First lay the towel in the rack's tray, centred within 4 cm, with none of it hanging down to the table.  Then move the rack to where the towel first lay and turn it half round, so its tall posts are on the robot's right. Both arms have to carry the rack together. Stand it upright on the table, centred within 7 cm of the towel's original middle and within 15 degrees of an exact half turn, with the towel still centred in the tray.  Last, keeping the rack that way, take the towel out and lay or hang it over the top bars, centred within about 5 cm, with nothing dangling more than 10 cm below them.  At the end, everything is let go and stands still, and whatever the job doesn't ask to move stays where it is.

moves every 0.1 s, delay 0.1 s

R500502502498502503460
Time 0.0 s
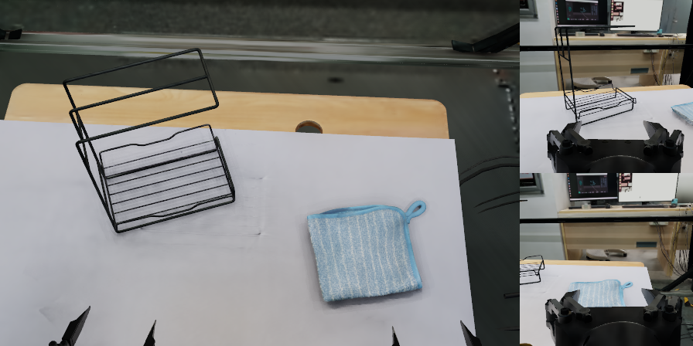C559 R554717325489528595599502511088e573691164 L456719328520530593598499479088e417690170

R499503504496504507460
R497503508494507511460
R497504509492509514479e496514517
R496504512490511517490e493518523
R494506513489512519500
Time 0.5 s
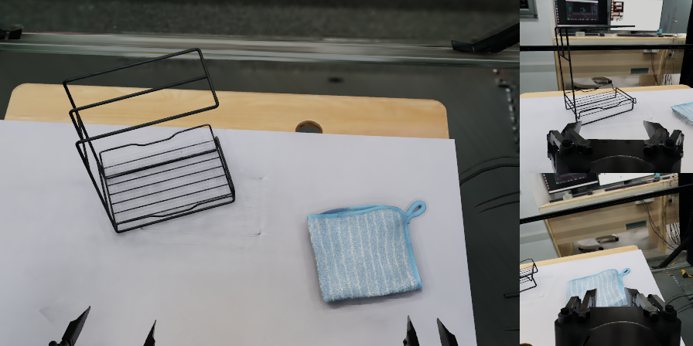C559 R554722328495542591597524494037e566697170 L456719328520530593598499479088e417690170

R493505515489513521500
R496506515488513520500e462524537
R498505516489514520500e486521541
R497507515489513520500
R495509514488513520500
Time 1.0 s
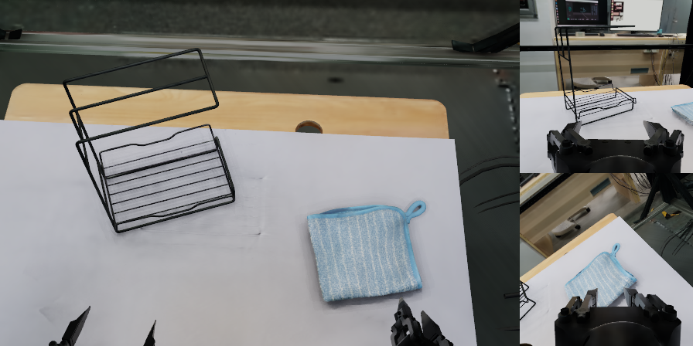C559 R551727335497561580577553463037e552708188 L456719328520530593598499479088e417690170

R497508515488513520500e497514547
R497509515488513520500e507511547
R499510514487513519500
R497510515487513520500
R497509516488514521500e508503543
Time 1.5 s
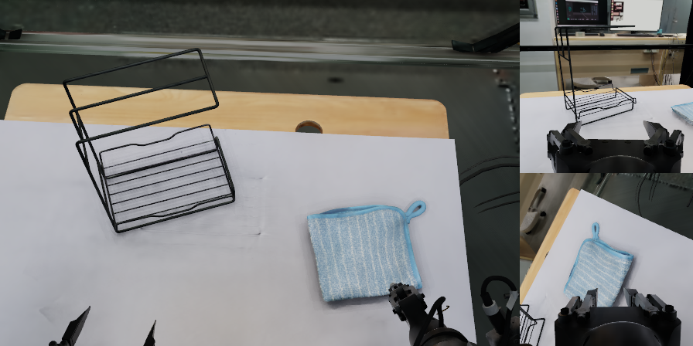C559 R548733341489576564542562434037e549714211 L456719328520530593598499479088e417690170

R499510514488514519500e511501539
R500510513487513518500
R498520512491509514500
R499530512495506509500e517499507
R500533506496502504500e527500496
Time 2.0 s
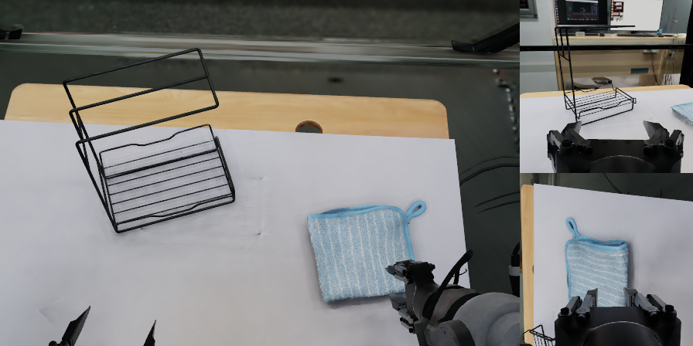C559 R546741348477581553509556418037e551714225 L456719328520530593598499479088e417690170

R502528503
R498519501
R499515499e524498492
R500512499e532497492
R502513498
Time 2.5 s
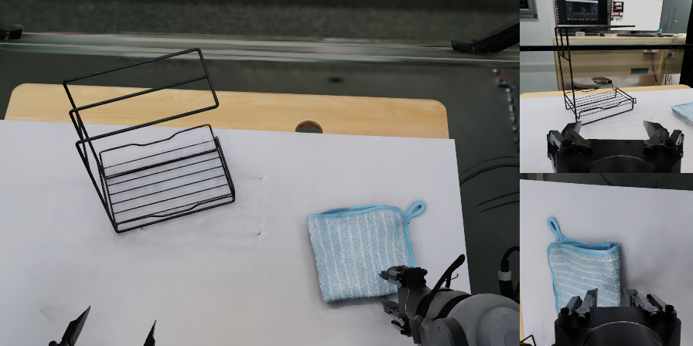C559 R547750349477582552509555417037e561714224 L456719328520530593598499479088e417690170

R499508499
R500503499e508499498
R500503498e508499498
R500503498
R500503498
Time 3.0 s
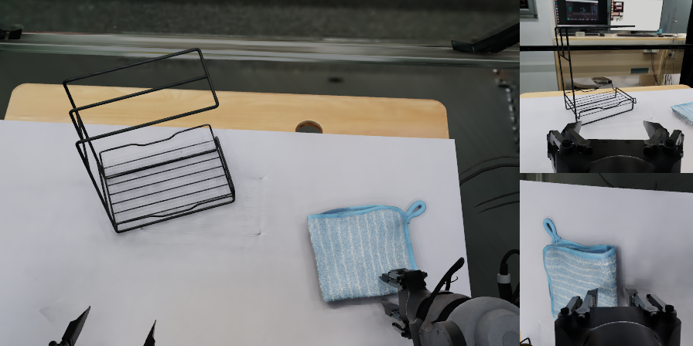C559 R546751349477582552510555417036e566713223 L456719328520530593598499479088e417690170

R500503498
R500503498
R500503498
R500501502
R499498506
R499499511e521495511
R499499515e528493514
R501503513
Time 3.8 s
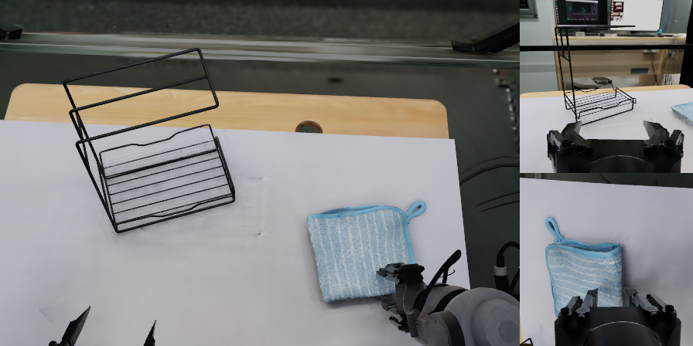C559 R546751352477583552510555417036e570712226 L456719328520530593598499479088e417690170

R498505510
R499504505500501500464e513496504
R500503501500500500464e513496501
R502501500500499500476
R501500501500500500490
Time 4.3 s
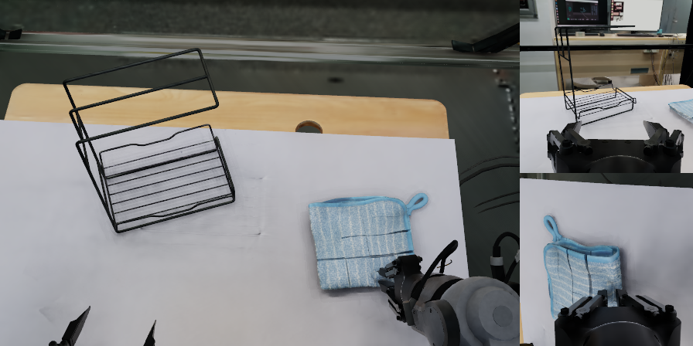C559 R545752355477582552510555417011e576710229 L456719328520530593598499479088e417690170

R501500501500501500490
R500500500500500500490
hold
hold
hold
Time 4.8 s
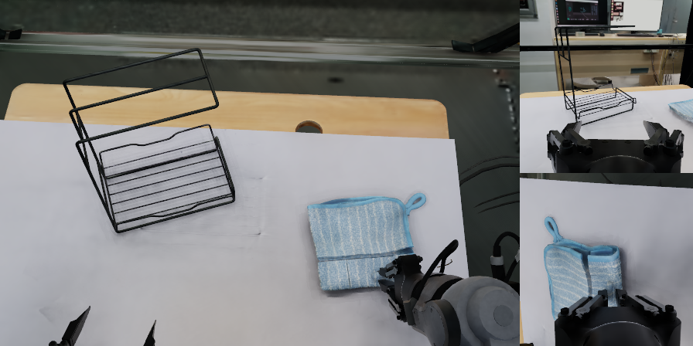C559 R546752355477582552509555417010e576710229 L456719328520530593598499479088e417690170

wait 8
R500500500500500500527
R500500500500500500527
R501500500500500500522
R501502499499500500507
R500503498
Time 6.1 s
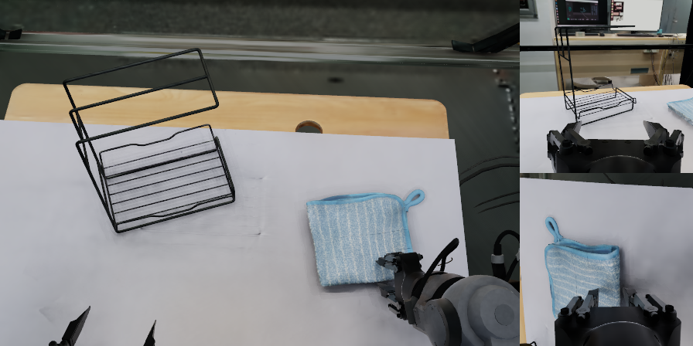C559 R546751356477582553509556417035e576710230 L456719328520530593598499479088e417690170

R500503498
R501503498
R500503498
R500503498
R500503498
R500503498
R500503498
R500503498
R500503498
R500503498
R501503498
R500500500
R500498502
R500498508e513494509
R499498514e516493513
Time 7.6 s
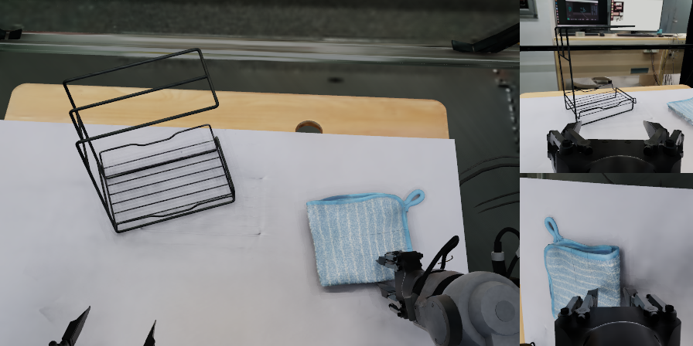C559 R545751356476583551509554417036e576710231 L456719328520530593598499479088e417690170

R501502512
R499504508
R499503504501500500464
R499503501500500500464e505498501
R499501500500500500476e505498501
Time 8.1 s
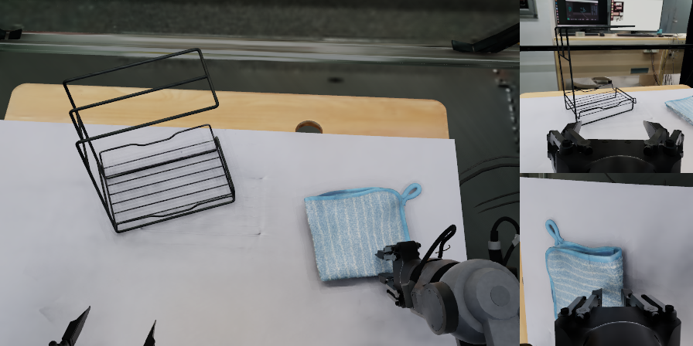C559 R545752360476582552509555417016e579708234 L456719328520530593598499479088e417690170

R501499502500500499485
R500498502501501500485
R500498502501501500485
hold
hold
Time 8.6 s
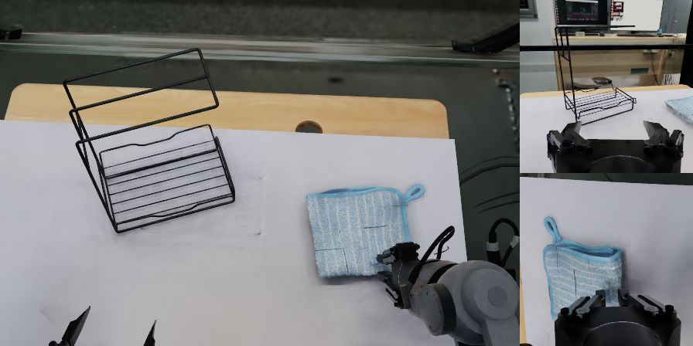C559 R545752360477582552509555417016e580708234 L456719328520530593598499479088e417690170

hold
hold
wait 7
R500491503503500500490
R500481506506500501490
R500469510510500501490
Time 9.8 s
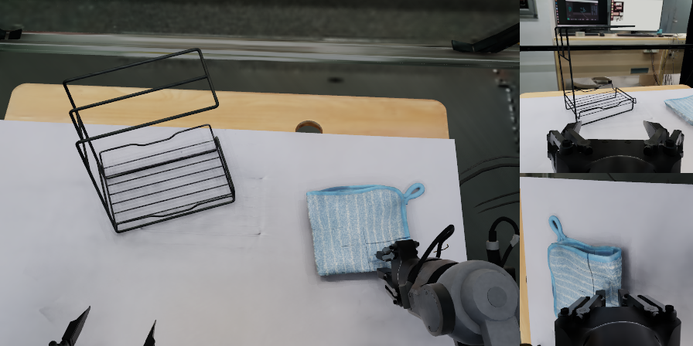C559 R545749361477580555509559419016e580708233 L456719328520530593598499479088e417690170

R500461514513500501490
R498451520519499502490
R499445525523499502490
R488455532520498502490
R475466539517496502490
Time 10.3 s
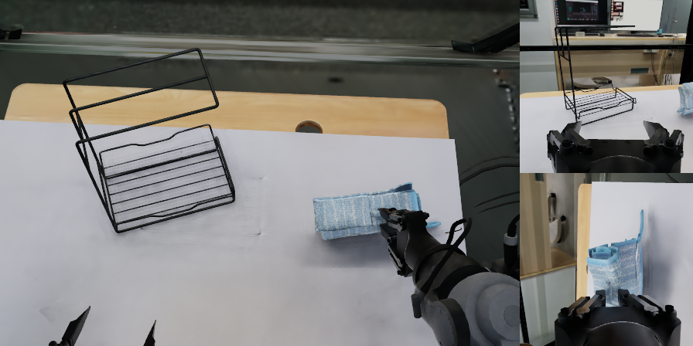C559 R542724374473556578507582443016e580708233 L456719328520530593598499479088e417690170

R463482544512493503490
R460495545508492502490e494493539
R459499547507492502490e494490543
R459499547506491501490
R459500547506491501490
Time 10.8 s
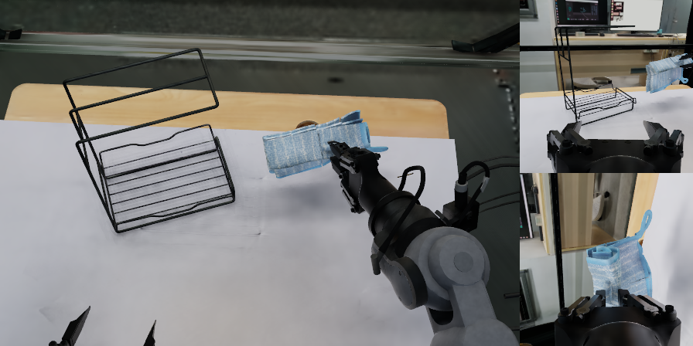C559 R520717397459539582510592461016e574705249 L456719328520530593598499479088e417690170

R460499548507492502490
R459502545506492502490
R458502544506492502490e486474547
R452504535506494502490e484475541
R447507525505496500490
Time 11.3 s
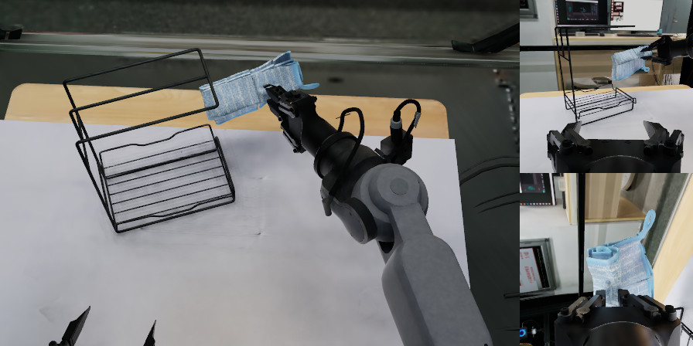C559 R496713420446524580509597477016e563696270 L456719328520530593598499479088e417690170

R440511508503497500490
R441510499503499501490
R449512494
R455514492501500501490e492489512
R467517494
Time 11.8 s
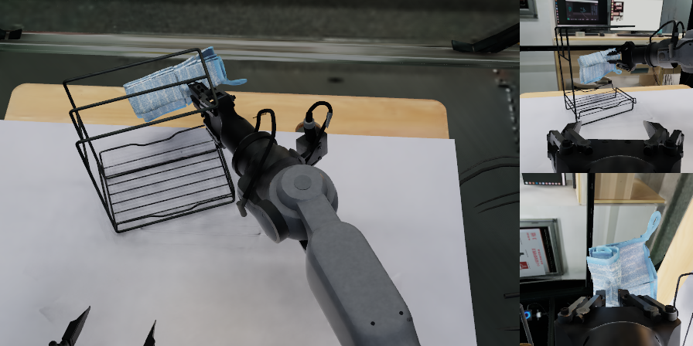C559 R467716419444518581507598483016e551691278 L456719328520530593598499479088e417690170

R474524492
R484523494
R488519495
R495510499
R500505500
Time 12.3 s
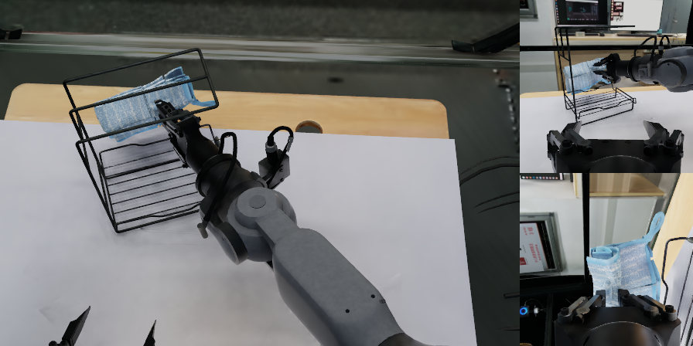C559 R457725416443519580508598483015e551685284 L456719328520530593598499479088e417690170

R503501501
R502501501
R502501501
R502501501
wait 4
R503500491498500499490
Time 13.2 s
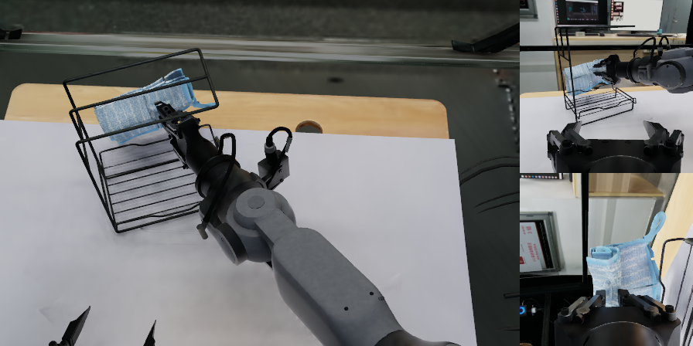C559 R458725416443519580508598483015e553685284 L456719328520530593598499479088e417690170

R505501482495500498490
R505500471493499498490
R503498465491499497490
R504496464491499497490
R503495464491498497490
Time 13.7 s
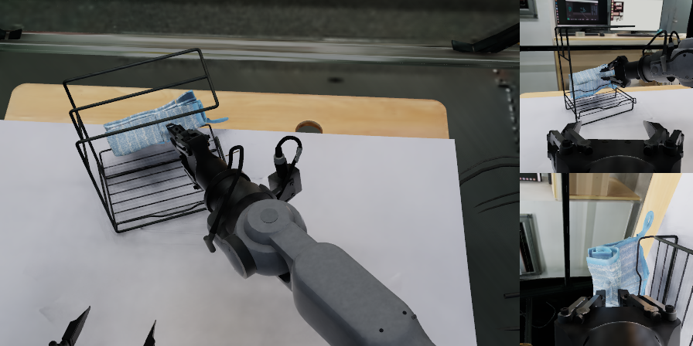C559 R464727404446534577515594469015e564687281 L456719328520530593598499479088e417690170

R502505472488499495490e518493502
R500513480485499494490e507488510
R500515484484499492490
R503517485482500492490
R502515483483500493490
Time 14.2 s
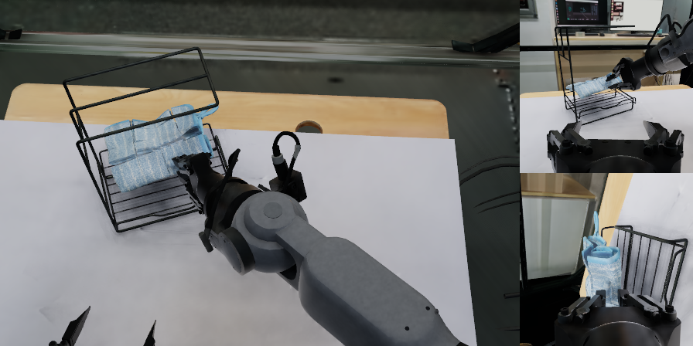C559 R466735392451561563526578444015e569683283 L456719328520530593598499479088e417690170

R505514484485500493490
R505515486487500493490
R504514488488500494490
R502512493490500496490
R502511497492500496490
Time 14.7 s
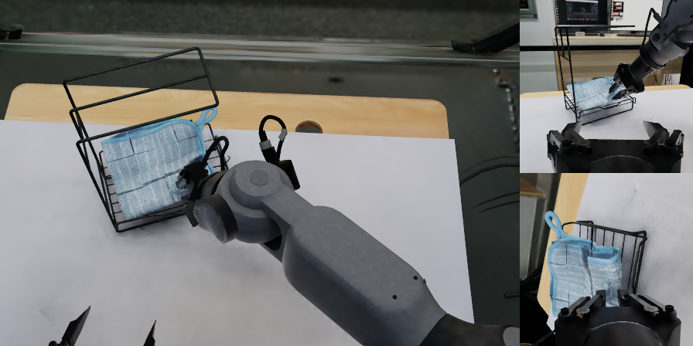C559 R468742385459579546534560428015e564678288 L456719328520530593598499479088e417690170

R501507499496500498490
R500502500e496503499
hold
R499501498
R499501498
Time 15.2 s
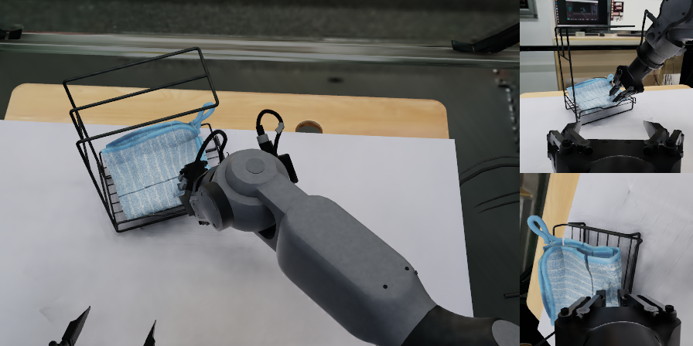C559 R468743385461581544535557426015e562678289 L456719328520530593598499479088e417690170

hold
R499501499499500500514
R499500499500500500508
R500500500500500500505
hold
hold
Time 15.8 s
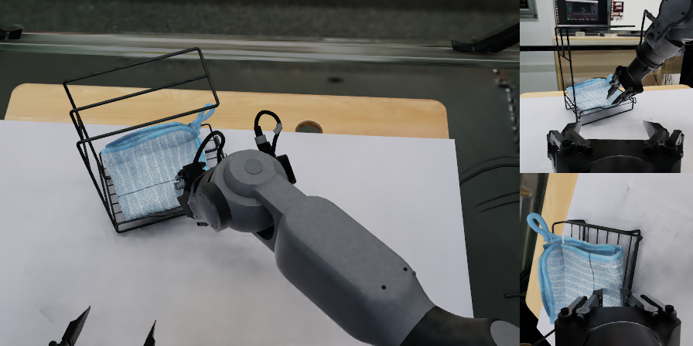C559 R468743385460581543535557426023e562678289 L456719328520530593598499479088e416690171

hold
R502493496 L501492507499503501460
R504487492 L501484513499506502460
R502481489 L499467525500510503460
R500479486 L500461531499514503469
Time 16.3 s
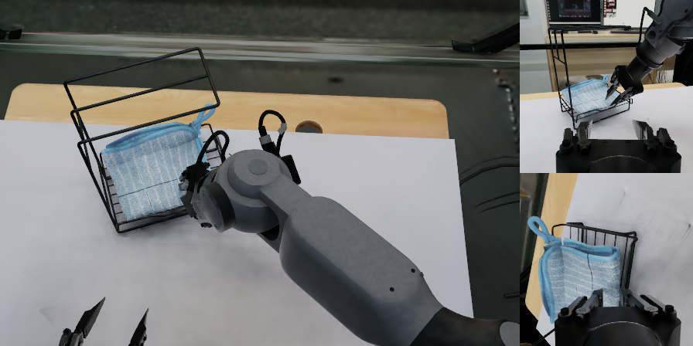C559 R470740382461582543535556425022e566678288 L458716332528534590596499470047e409691180

R501473481 L499448541500517505481
R503469477502500501500 L498443545499518506491
R499455481510501503506e521509486 L497439549500518506500e438477593
R496445484516502504506e520513483 L497440550500518505500e435454594
R492438485520504506505 L495449551498520507500
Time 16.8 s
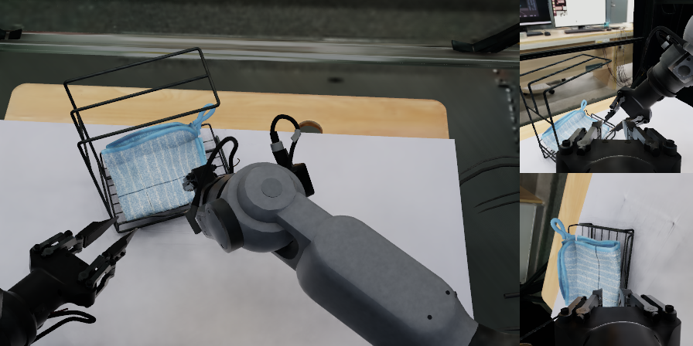C559 R473722374461575553531565431027e574680284 L459689352554540574580503440028e387685217

R491433489523504507500 L494453553497521507500
R491436488522503507500 L486466561497521507500e482439588
R493439488521504507500e498521481 L480478567497522507500e503448589
R493450493518503505500e489525481 L473496570496521507500
R491461497514503505500 L472503570495519505500
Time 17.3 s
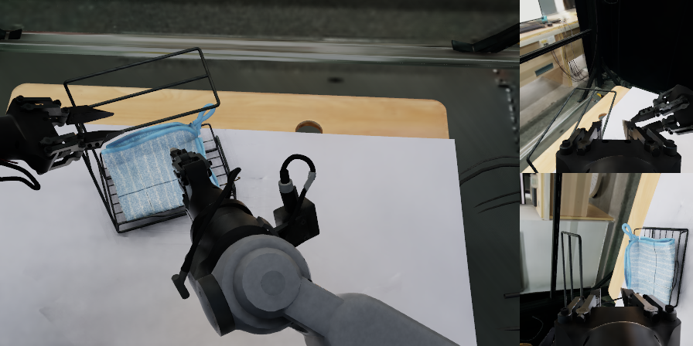C559 R471691371461545580518589459028e578686277 L454675379575551542546506411028e379660260

R493477508508502504500 L476508561496514504500
R492493512503500502500e483511496 L479509553496511503500
R497500510e484512493 L487509538497505502500
R499503502 L492509527
L495507512e511487512
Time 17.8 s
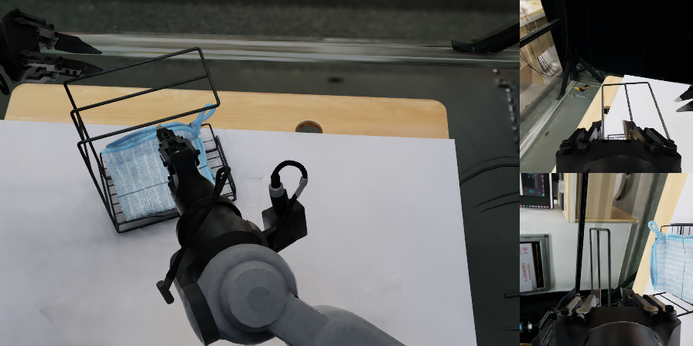C559 R469685375461537584514593466028e572691274 L447680400578556526529504404028e397647291

L498504503e503492504
L497502500
L498501500
hold
hold
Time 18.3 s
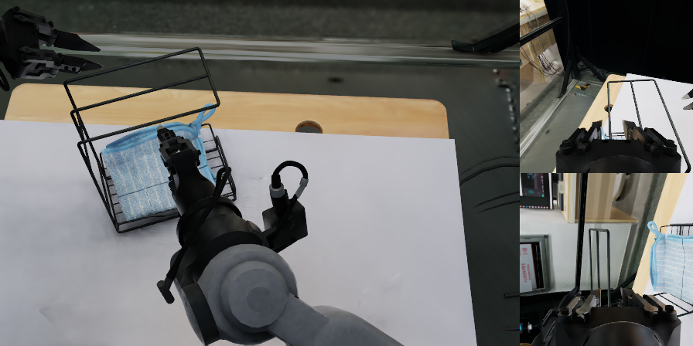C559 R469685375461537584513593466028e572691274 L447681401578557526529503404028e400645293

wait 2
R499503509 L504508504
R498507517 L508515507
R498511522 L512521507
R497511523 L512523506
R496509521e486501503 L510523504
R496508518e488500504 L510520502
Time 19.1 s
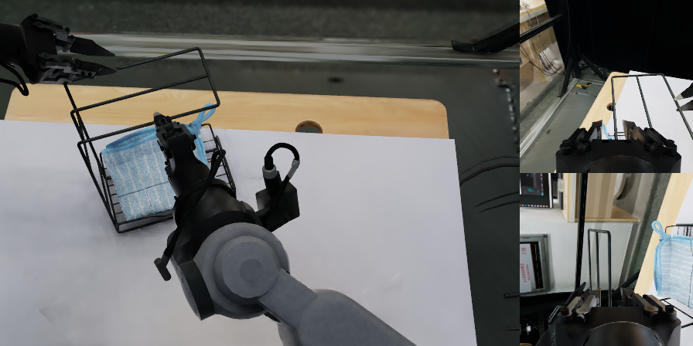C559 R466689384460536584514593466028e568691275 L451689405578557526530504405028e403647296

R498505510499500500472 L506511501499501500472
R501503504499500499472 L502505499499501500472e502496502
R501500501500500500483 L500500500500500500483e498496500
R501502500 L498500500
R501502500
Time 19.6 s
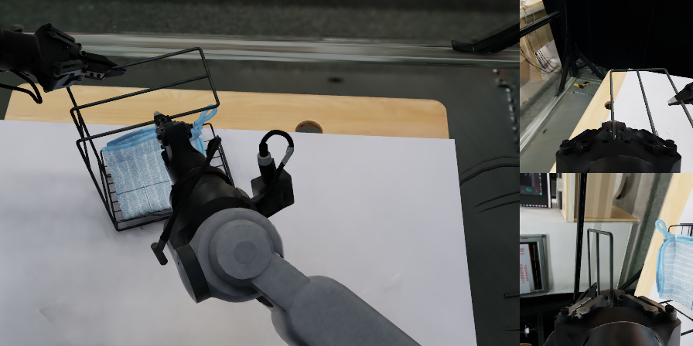C559 R465690387460537584513593466004e566691276 L453692405578557525529503404004e405647297

R501502500
R501502500
R501502500
hold
hold
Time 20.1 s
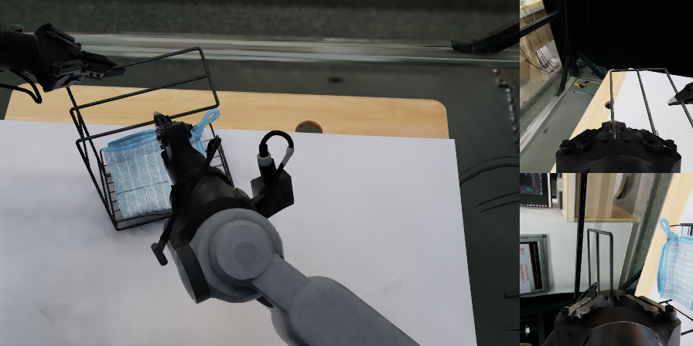C559 R465690387460537584513593466004e566691276 L453692405578557525529503404004e405647296

hold
R502494500 L500493500500499499496
R503486500499500499497 L500485499
R509482499495498496497 L503480495498493499496
R515482498492496493497 L506478492496488498496
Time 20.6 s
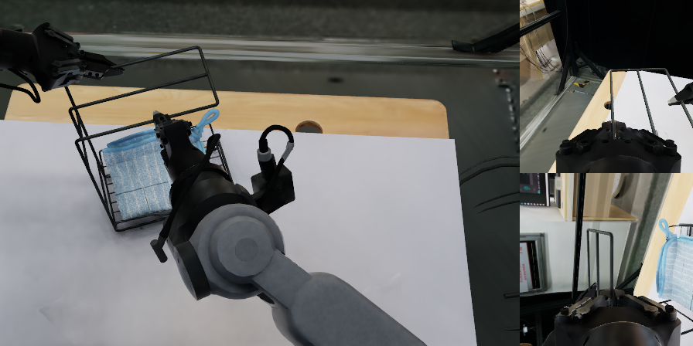C559 R467687386460541582517591462005e568687279 L453689404577558527534500406004e400649292

R519488497490494490497 L509484485496485497496
R521494497489492488497 L512490481495482496496
R524499496489490484497e520461523 L516493478494480495496e468519460
R527500496490490482497e519457523 L519493476494479495496e465496462
R526500496493489480497 L520495474495479495497
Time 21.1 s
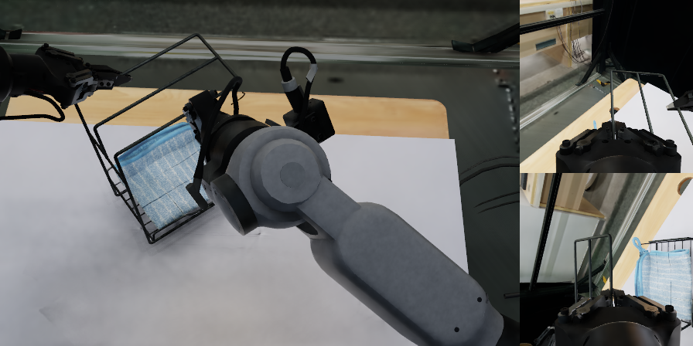C559 R479684385463565566545575451004e575672289 L458685396568556548565485425004e384655275

R524502495495487479497 L520500472494479495496
R525502496498486479497 L523500471494479495496
R525502497500486479497e517463509 L524498472496479494496
R523501498504486480497e520463506 L526496473497479493496e494503489
R523498500506485480497 L527493474497479492496e499500498
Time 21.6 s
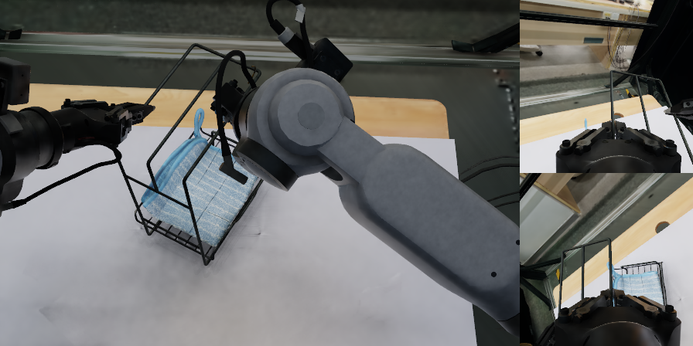C559 R492685383475578558579551466004e584655294 L467686385549555567587470461004e376653264

R521501498507484481497 L528495474495481494496
R520500499509483482497 L530496475494482494496
R519499500511483485497e527483490 L532496475492484493496
R517498500513483487497e529483487 L532495476491485493496
R517497500514482488497 L534495477489486493496
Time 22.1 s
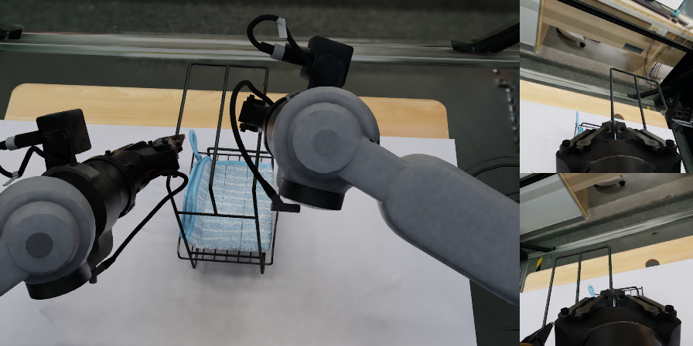C559 R502685384478573565596528500005e595646291 L478686373528562574591459500005e382658270

R516498499514481489497 L535495477487488492496
R514497499513480491497 L537494479486490490496
R512498497512480492497 L537495479485490489496
R511499496511479493497 L539496480485490487496
R510500495509478494497e527477477 L540496480485491486496e523492522
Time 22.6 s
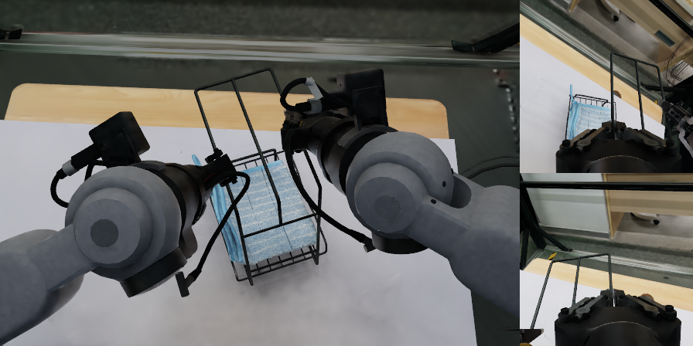C559 R509684384464561571591508540005e611641280 L493687363524576561579449533005e397663284

R509500494507477495497e523472480 L541496481486492484496e517489518
R508497494507476495497 L541494484487492484496
R507499493505476495497 L543497485488492483496
R506501492504476495497 L544495486490492482496
R505500490504475496497 L544494487492492480496e514512502
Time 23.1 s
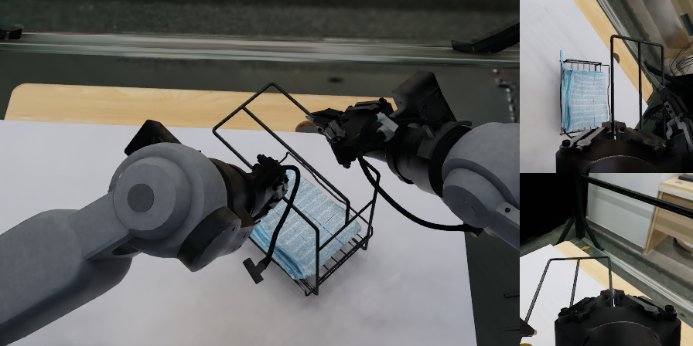C559 R515684381442557557566493574004e620632272 L511688354537580547554441559005e406665289

R505500489503475497497e501485500 L545493488493493479496e514517498
R504500487503475499497e497488504 L544494490496493480496
R503501486503474499497 L545493491496493480496
R502501484501474499497 L543492493498494480496
R501501484501475499497 L542490495500494479496e535551473
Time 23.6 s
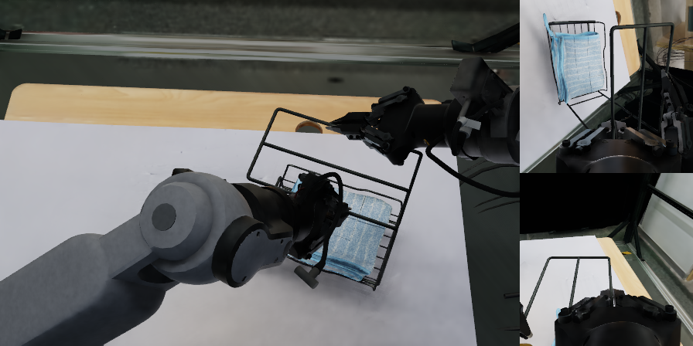C559 R521684376424557531528485595004e620628273 L531687349556569546523434571005e415679285

R500501484500476500497 L538491496501494481496e538552468
R499502484499478500497 L535491496501494482496
R498504486500481500497e482508519 L529493497503495485496
R498508486499483500497e482510518 L526497497503496487496
R496514488499487501497 L520504498503498490495e519525470
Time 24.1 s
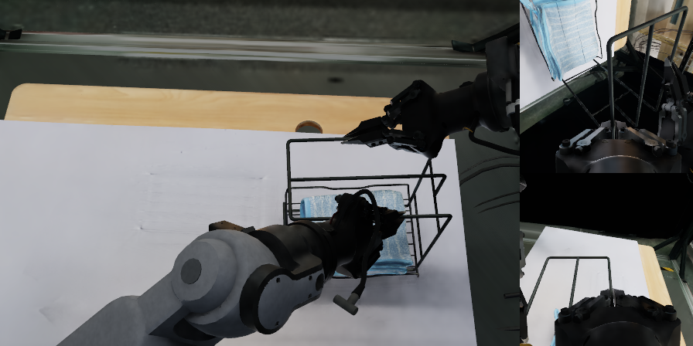C559 R525685370418557504493484598005e613629280 L546687348567551554497429571006e427697272

R495517491499490500497 L516508499503498492495e516521472
R493516492499494500497 L511508499501499494495
R493515493498496500497 L506509498
R494510493498497500497 L505505497
R494509493 L504504497
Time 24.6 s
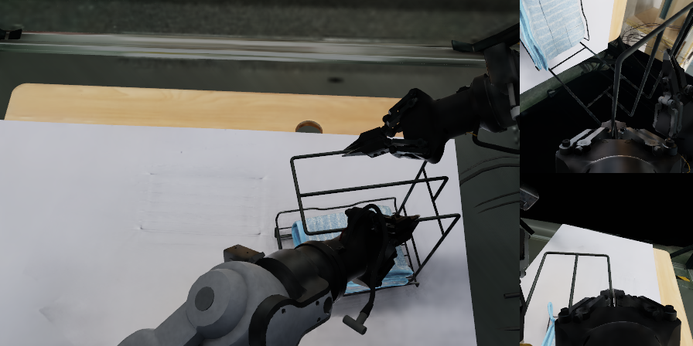C559 R525689370417556498486483598005e608632284 L549690349569544557491427567004e431703263

R494508492 L504504496
R495508492 L504504496
R495508492 L504503496
R494508492 L504504496
R494508492 L504504496
R495508492 L504504496
R497504496499498499525 L502502498498501500524
R500500499499498499525 L500500500498501500524
R505490500499498499519 L495493495499500500519
R509480500500499500505 L491485490500500499506
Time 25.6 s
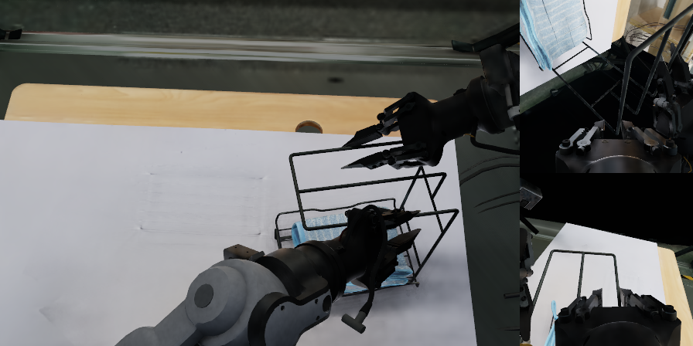C559 R526689369418557495484485598028e609631284 L548691348569546556492428569026e430703263

R512472498500501501500 L488480483
R515470495 L485478480
R511476488496507504500 L478480483
R505484482492512506500 L472483488e487504485
R503495472488515508500e533498459 L458489496e483506476
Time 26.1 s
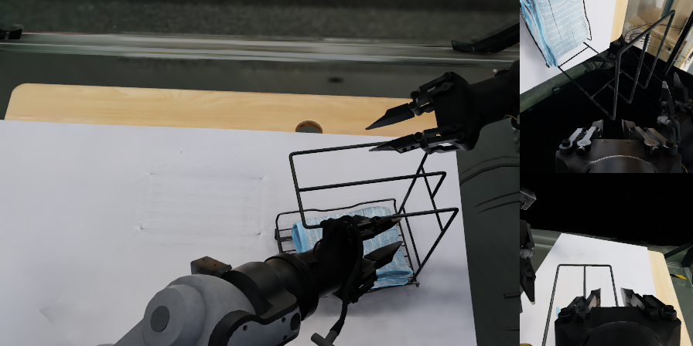C559 R535678367415553503498491600028e617628275 L538682341570546556492428569027e422702260

R498496469487518510500 L450491501
R499500465486519509500 L441493505
R497499464487518510500 L438493505e480504468
R495498464487518511500 L439494506e488506467
R497498465487518510500 L441494506
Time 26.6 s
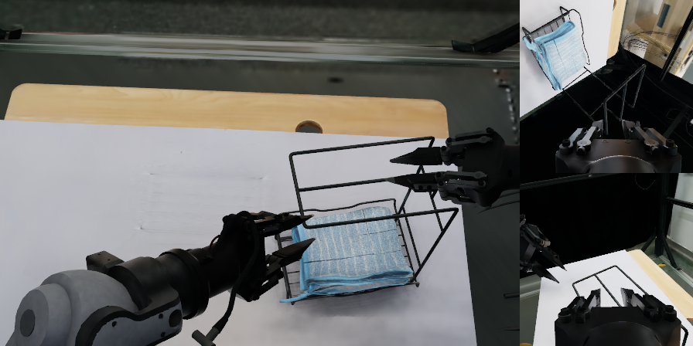C559 R538677354412540527536518592028e632629250 L510679341570545555493428569027e412703247

R496497465487518510500 L449495505
R496496465487518511500 L456496505e498503482
R495500466486518510500 L469497503e507507488
R495503469486519510500 L478497504
R492508472487519510508 L490498502
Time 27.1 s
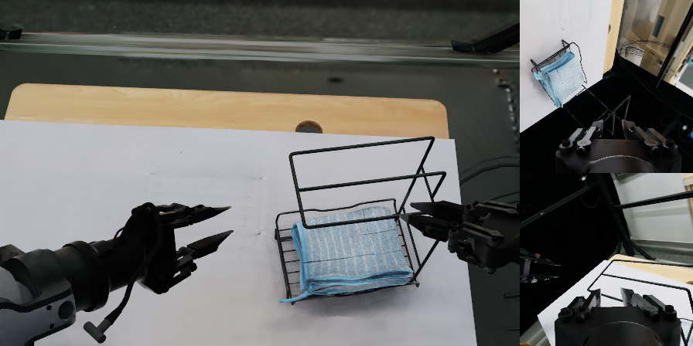C559 R542676341421535551561547563028e638628225 L490678342570545556492428569027e409704239

R491512474487519511508 L497500501
R489518478487518511506 Le509505499
R489523482486519511500 Le510505499
R488527485486519511500 L501498500
R487529486487519511500
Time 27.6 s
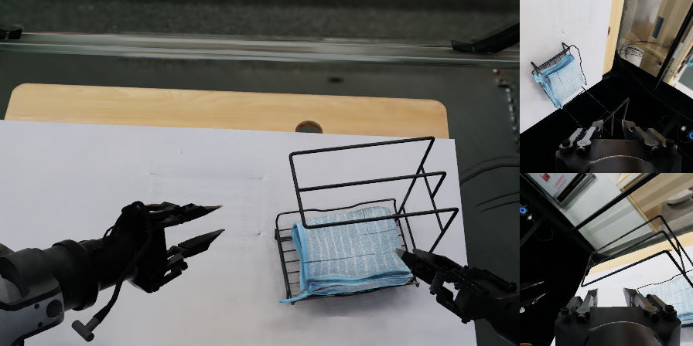C559 R542687334439536571568570522036e638626215 L489678342570545556492428569027e410705238

R486530487487519511500
R486530486486519511500
R486529487486519511500
R486529488487519511500
R487529488487519511500
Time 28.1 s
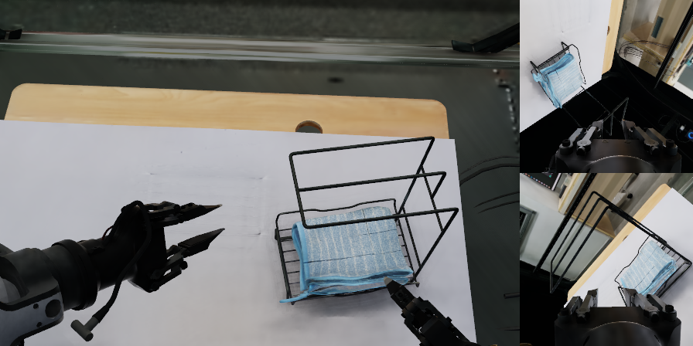C559 R540704330463546581553582478036e637632225 L489677342570544556491428569027e411705238

R488530488486519511500e494532532
R488529489486519510500e491544524
R488528490487520511500
R488530498488519511500
R496540504486525512500e443630447
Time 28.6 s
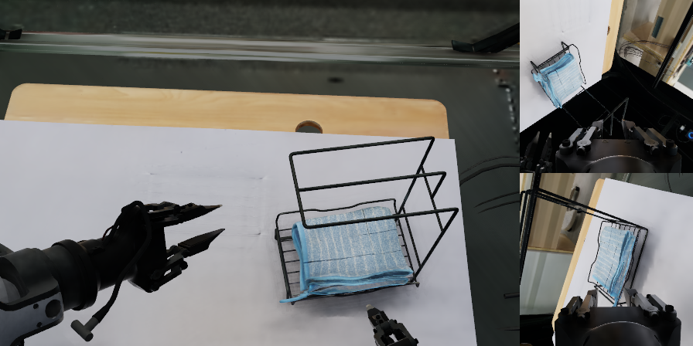C559 R534717326478559578531580448036e630656233 L489677342570545556491428569027e411705238

R503544517487523511500e439612458
R508541527491518508500e445579475
R506525526497508503500
R499511520
R498502512e486514498
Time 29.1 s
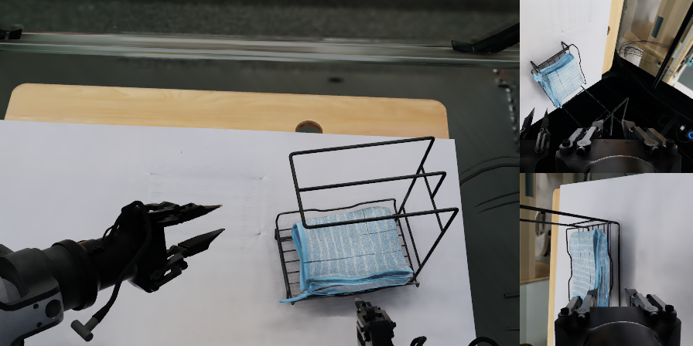C559 R535733335489567574511574434036e613688223 L489677342570545556491428569027e411705238

R498498505e489511495
R498498501
R498498501
R498498501
R498497502
R498497502
R498498501
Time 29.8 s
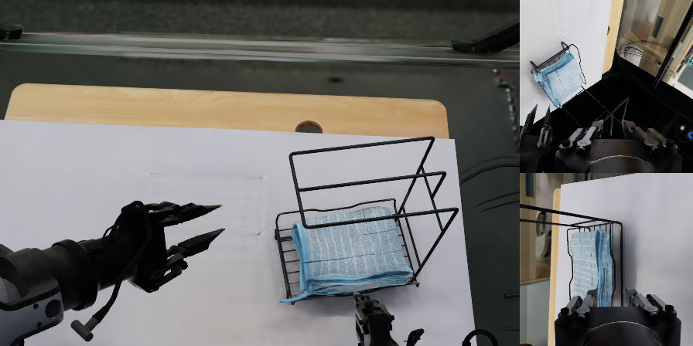C559 R534733336489567574511575434036e610691223 L489677342570545556491428569027e411705238

hold
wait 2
R504501504496500499500
R507503508493500499500
R509504513494500499500e486512507
R508508513494500499500e481516503
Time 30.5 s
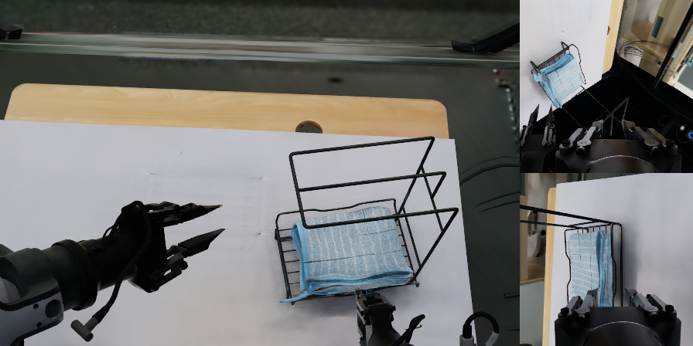C559 R535733339489572569513570430036e609692226 L489677342570545556491428569027e411705238

R505512511496501500500
R503512512
R500513510
R499513508e483513497
R500508504499500500464e485511495
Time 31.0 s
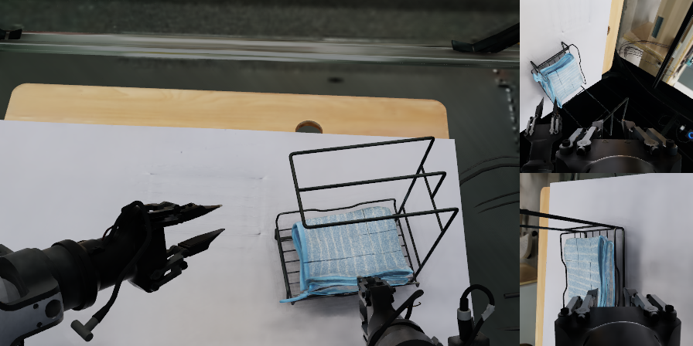C559 R536738345489573567513568428036e603696227 L489677342570545556491428569027e411705238

R501505500499501500464
R502502500500501500476
R501502499500500500494
R501502499500500500494
R501501499499500500494
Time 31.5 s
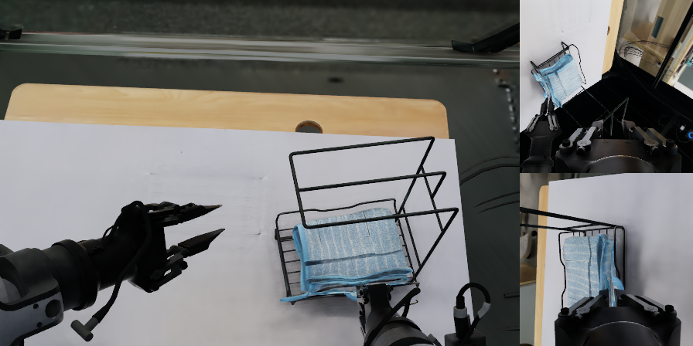C559 R536739345489574567512568427008e600699226 L489677342570545556491428569027e411705238

hold
hold
hold
hold
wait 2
R500493501504500501493
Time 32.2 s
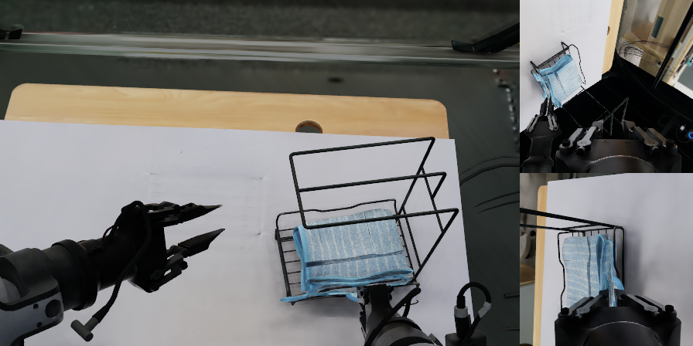C559 R536740345489574566512567427008e600699225 L489677342570545556491428569027e411705238

R501485503508500501494
R501475502513500502494
R501466504517500502493e494504466
R501459503521500503494e491504459
R500454503524500505494
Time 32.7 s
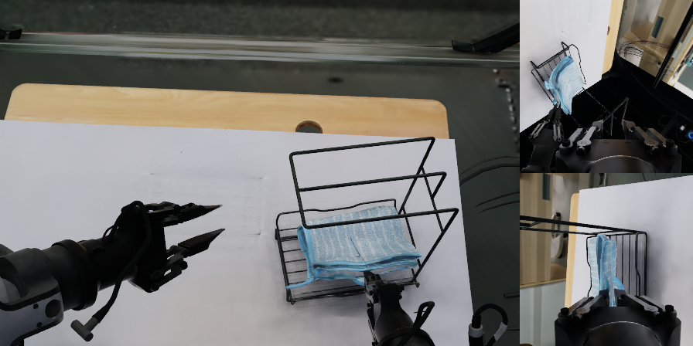C559 R537725348487553584509585448008e601698213 L489677342570545556491428569027e411705238

R503453489524500504494
R504453477524500503494
R502453467521500503494e498483445
R502452463518500503494e496481448
R500444477514500503494
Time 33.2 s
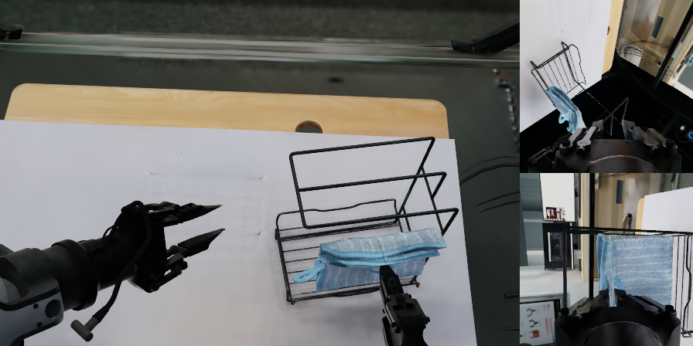C559 R540700337485514598502599486008e601693192 L489677342570545556491428569027e411705238

R499439493512500502494
R499431502513500502494
R499432504512500502494
R498433511510500501494e490516519
R498435517509500501494e486522530
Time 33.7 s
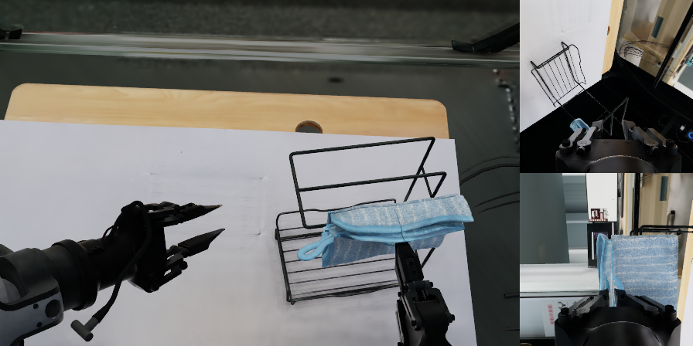C559 R539670338484496599500600504008e600694194 L489677342570545556491428569027e411705238

R497451535505500501494
R494469551500500500494
R494485558496500500494
R493494558495500499494
R495499550495500499494e482507557
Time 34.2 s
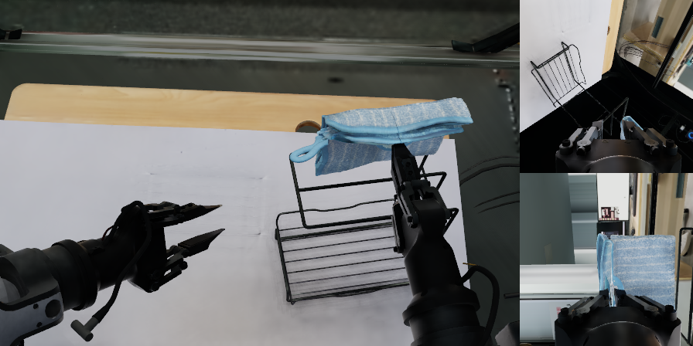C559 R536656362485497599500600503008e593703221 L489677342570545556491428569027e411705238

R496500542495500499494e482503545
R497499530497500500494
R498498522498500500494
R498501511
R499499503
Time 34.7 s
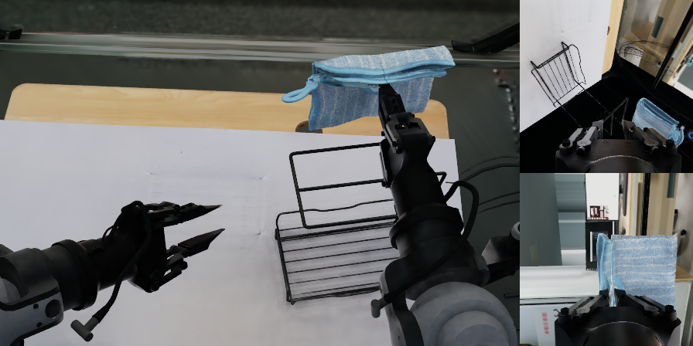C559 R535656376485503599501600497008e587704238 L489677342570545556491428569027e411705238

R498500500
R498500500
R498500500
R498499499
hold
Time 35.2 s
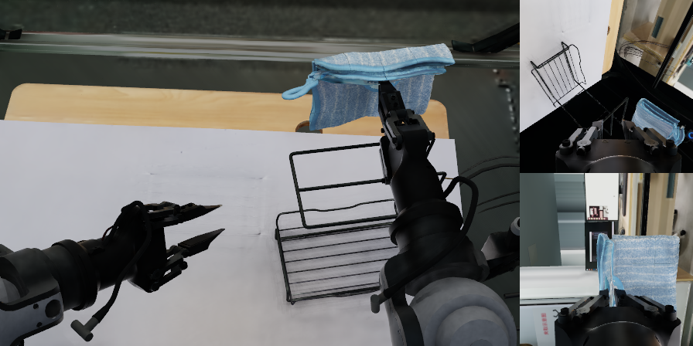C559 R535656376485503599501600497008e587704239 L489677342570545556491428569027e411705238

hold
hold
hold
hold
hold
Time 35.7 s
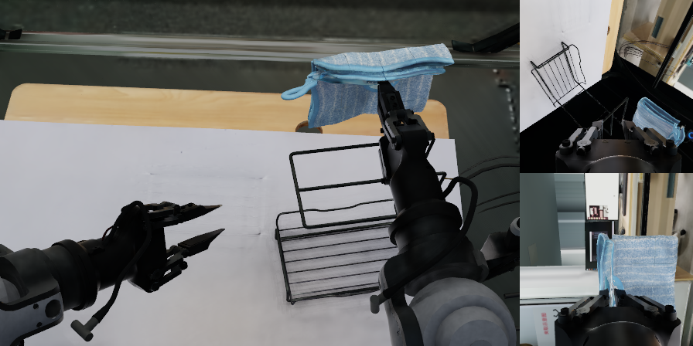C559 R535656376484503599501600497008e587704239 L489677342570545556491428569027e411705238

hold
hold
hold
hold
hold
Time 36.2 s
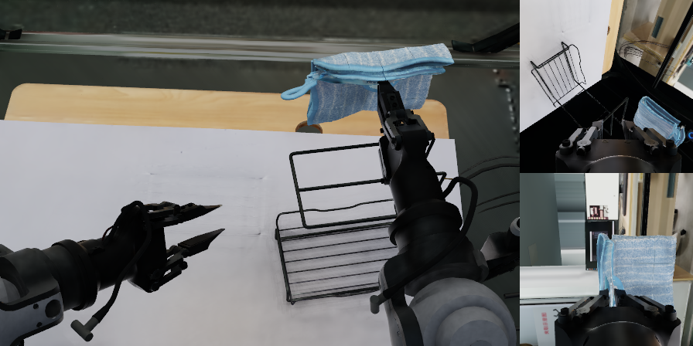C559 R535656376484503599501600497008e587704239 L489677342570545556491428569027e411705238

hold
hold
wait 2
R499509500499500500494
R499518500497500500494
R499532500495500499494
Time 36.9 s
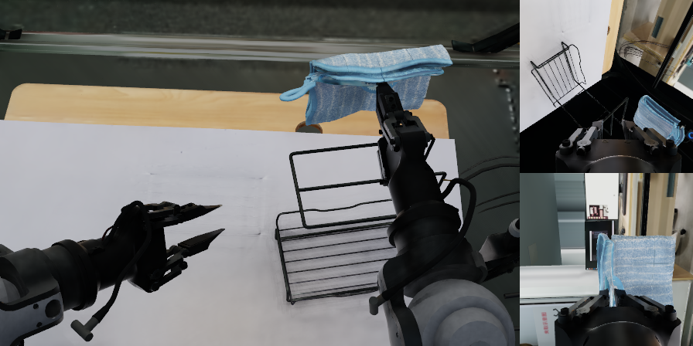C559 R534659376484505599501600495008e587704237 L489677342570545556491428569027e411705238

R499539499494500499494
R500538491492500499494
R502532484492501498494
R503516474494501499494e503502480
R503505468494500499494e504501479
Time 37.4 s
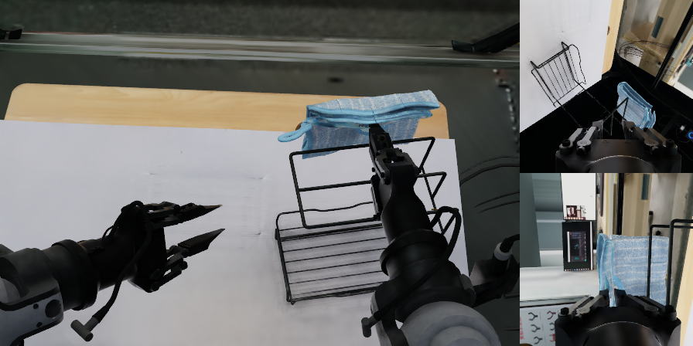C559 R534675369485518597503598483008e589705230 L489677342570545556491428569027e411705238

R505502469495500499494
R505506472496500499494
R505514476496500500494
R504517479497500500494
R504517483
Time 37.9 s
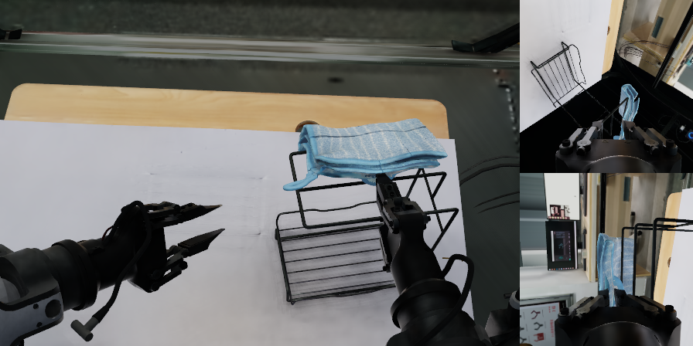C559 R536680356485525596504597475007e592704220 L489677342570545556491428569027e411705238

R503515486498500499494
R503508493498501499514
R502502498499501500512
R501500500500500500510
hold
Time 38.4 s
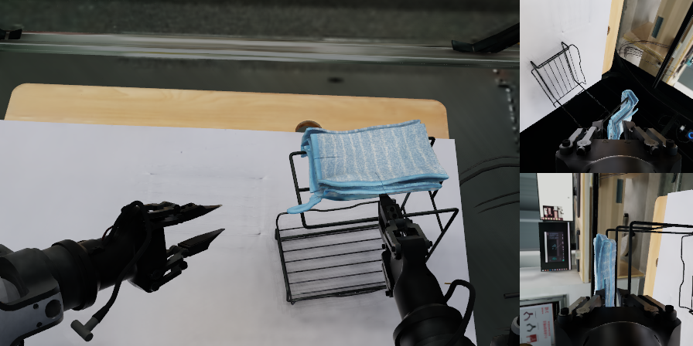C559 R537684352485527595504596473018e593703214 L489677342570545556491428569027e411705238

hold
hold
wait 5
R500499496
R501498493
R501498491
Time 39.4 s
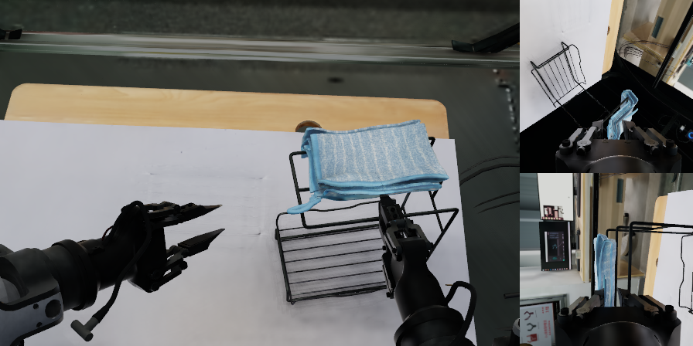C559 R537683351485527595505596473019e593703213 L489677342570545556491428569027e411705238

R502498491
R501498494
R501498498
hold
hold
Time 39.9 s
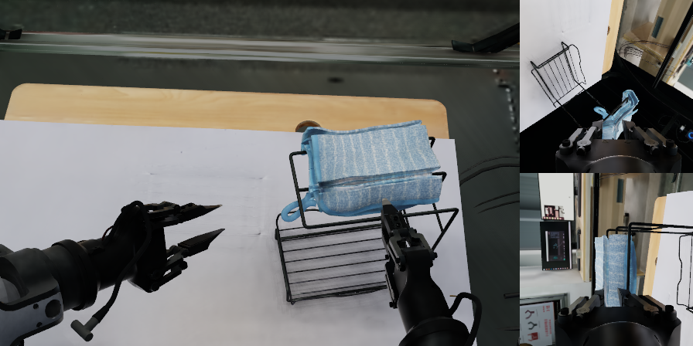C559 R537682349485527595505596474019e595702210 L489677342570545556491428569027e411705238

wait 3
R505499493
R510497485
R514495477
R516493473
R513494477
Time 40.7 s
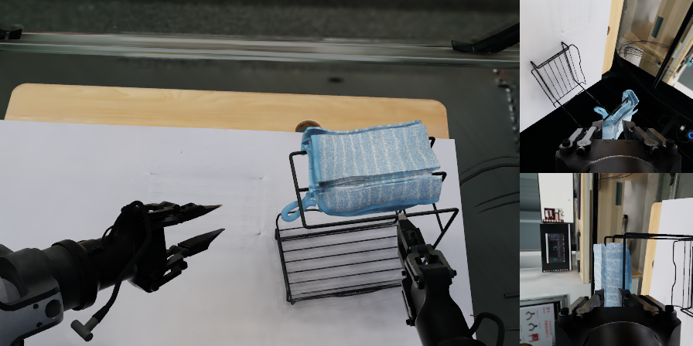C559 R543681341485527595504596473019e598698202 L489677342570545556491428569027e411705238

R510495482
R505497491
R501499497
hold
hold
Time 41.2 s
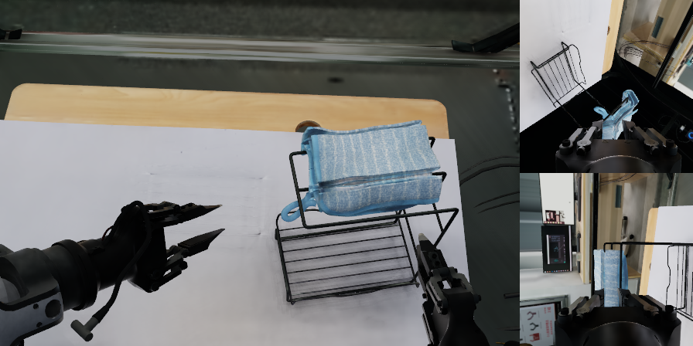C559 R546680336485527595504596473019e601694194 L489677342570545556491428569027e411705238

hold
hold
hold
hold
hold
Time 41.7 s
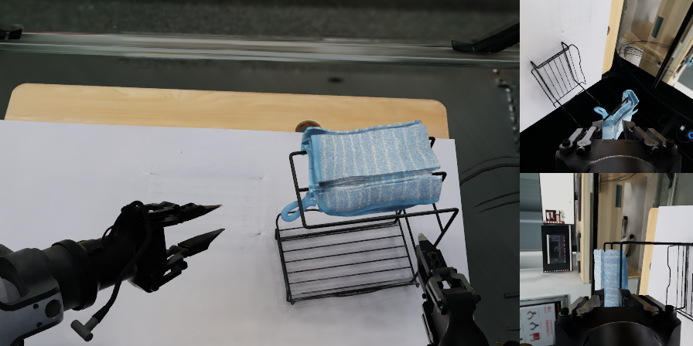C559 R546680336485527595505596473019e601694194 L489677342570545556491428569027e411705238

hold
hold
hold
hold
hold
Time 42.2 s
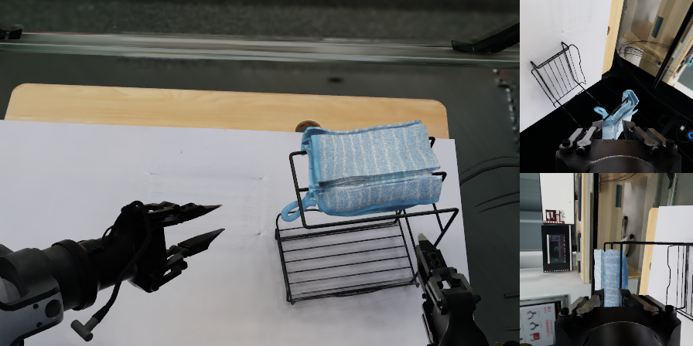C559 R546680336485527595505596473019e601694194 L489677342570545556491428569027e411705238

done
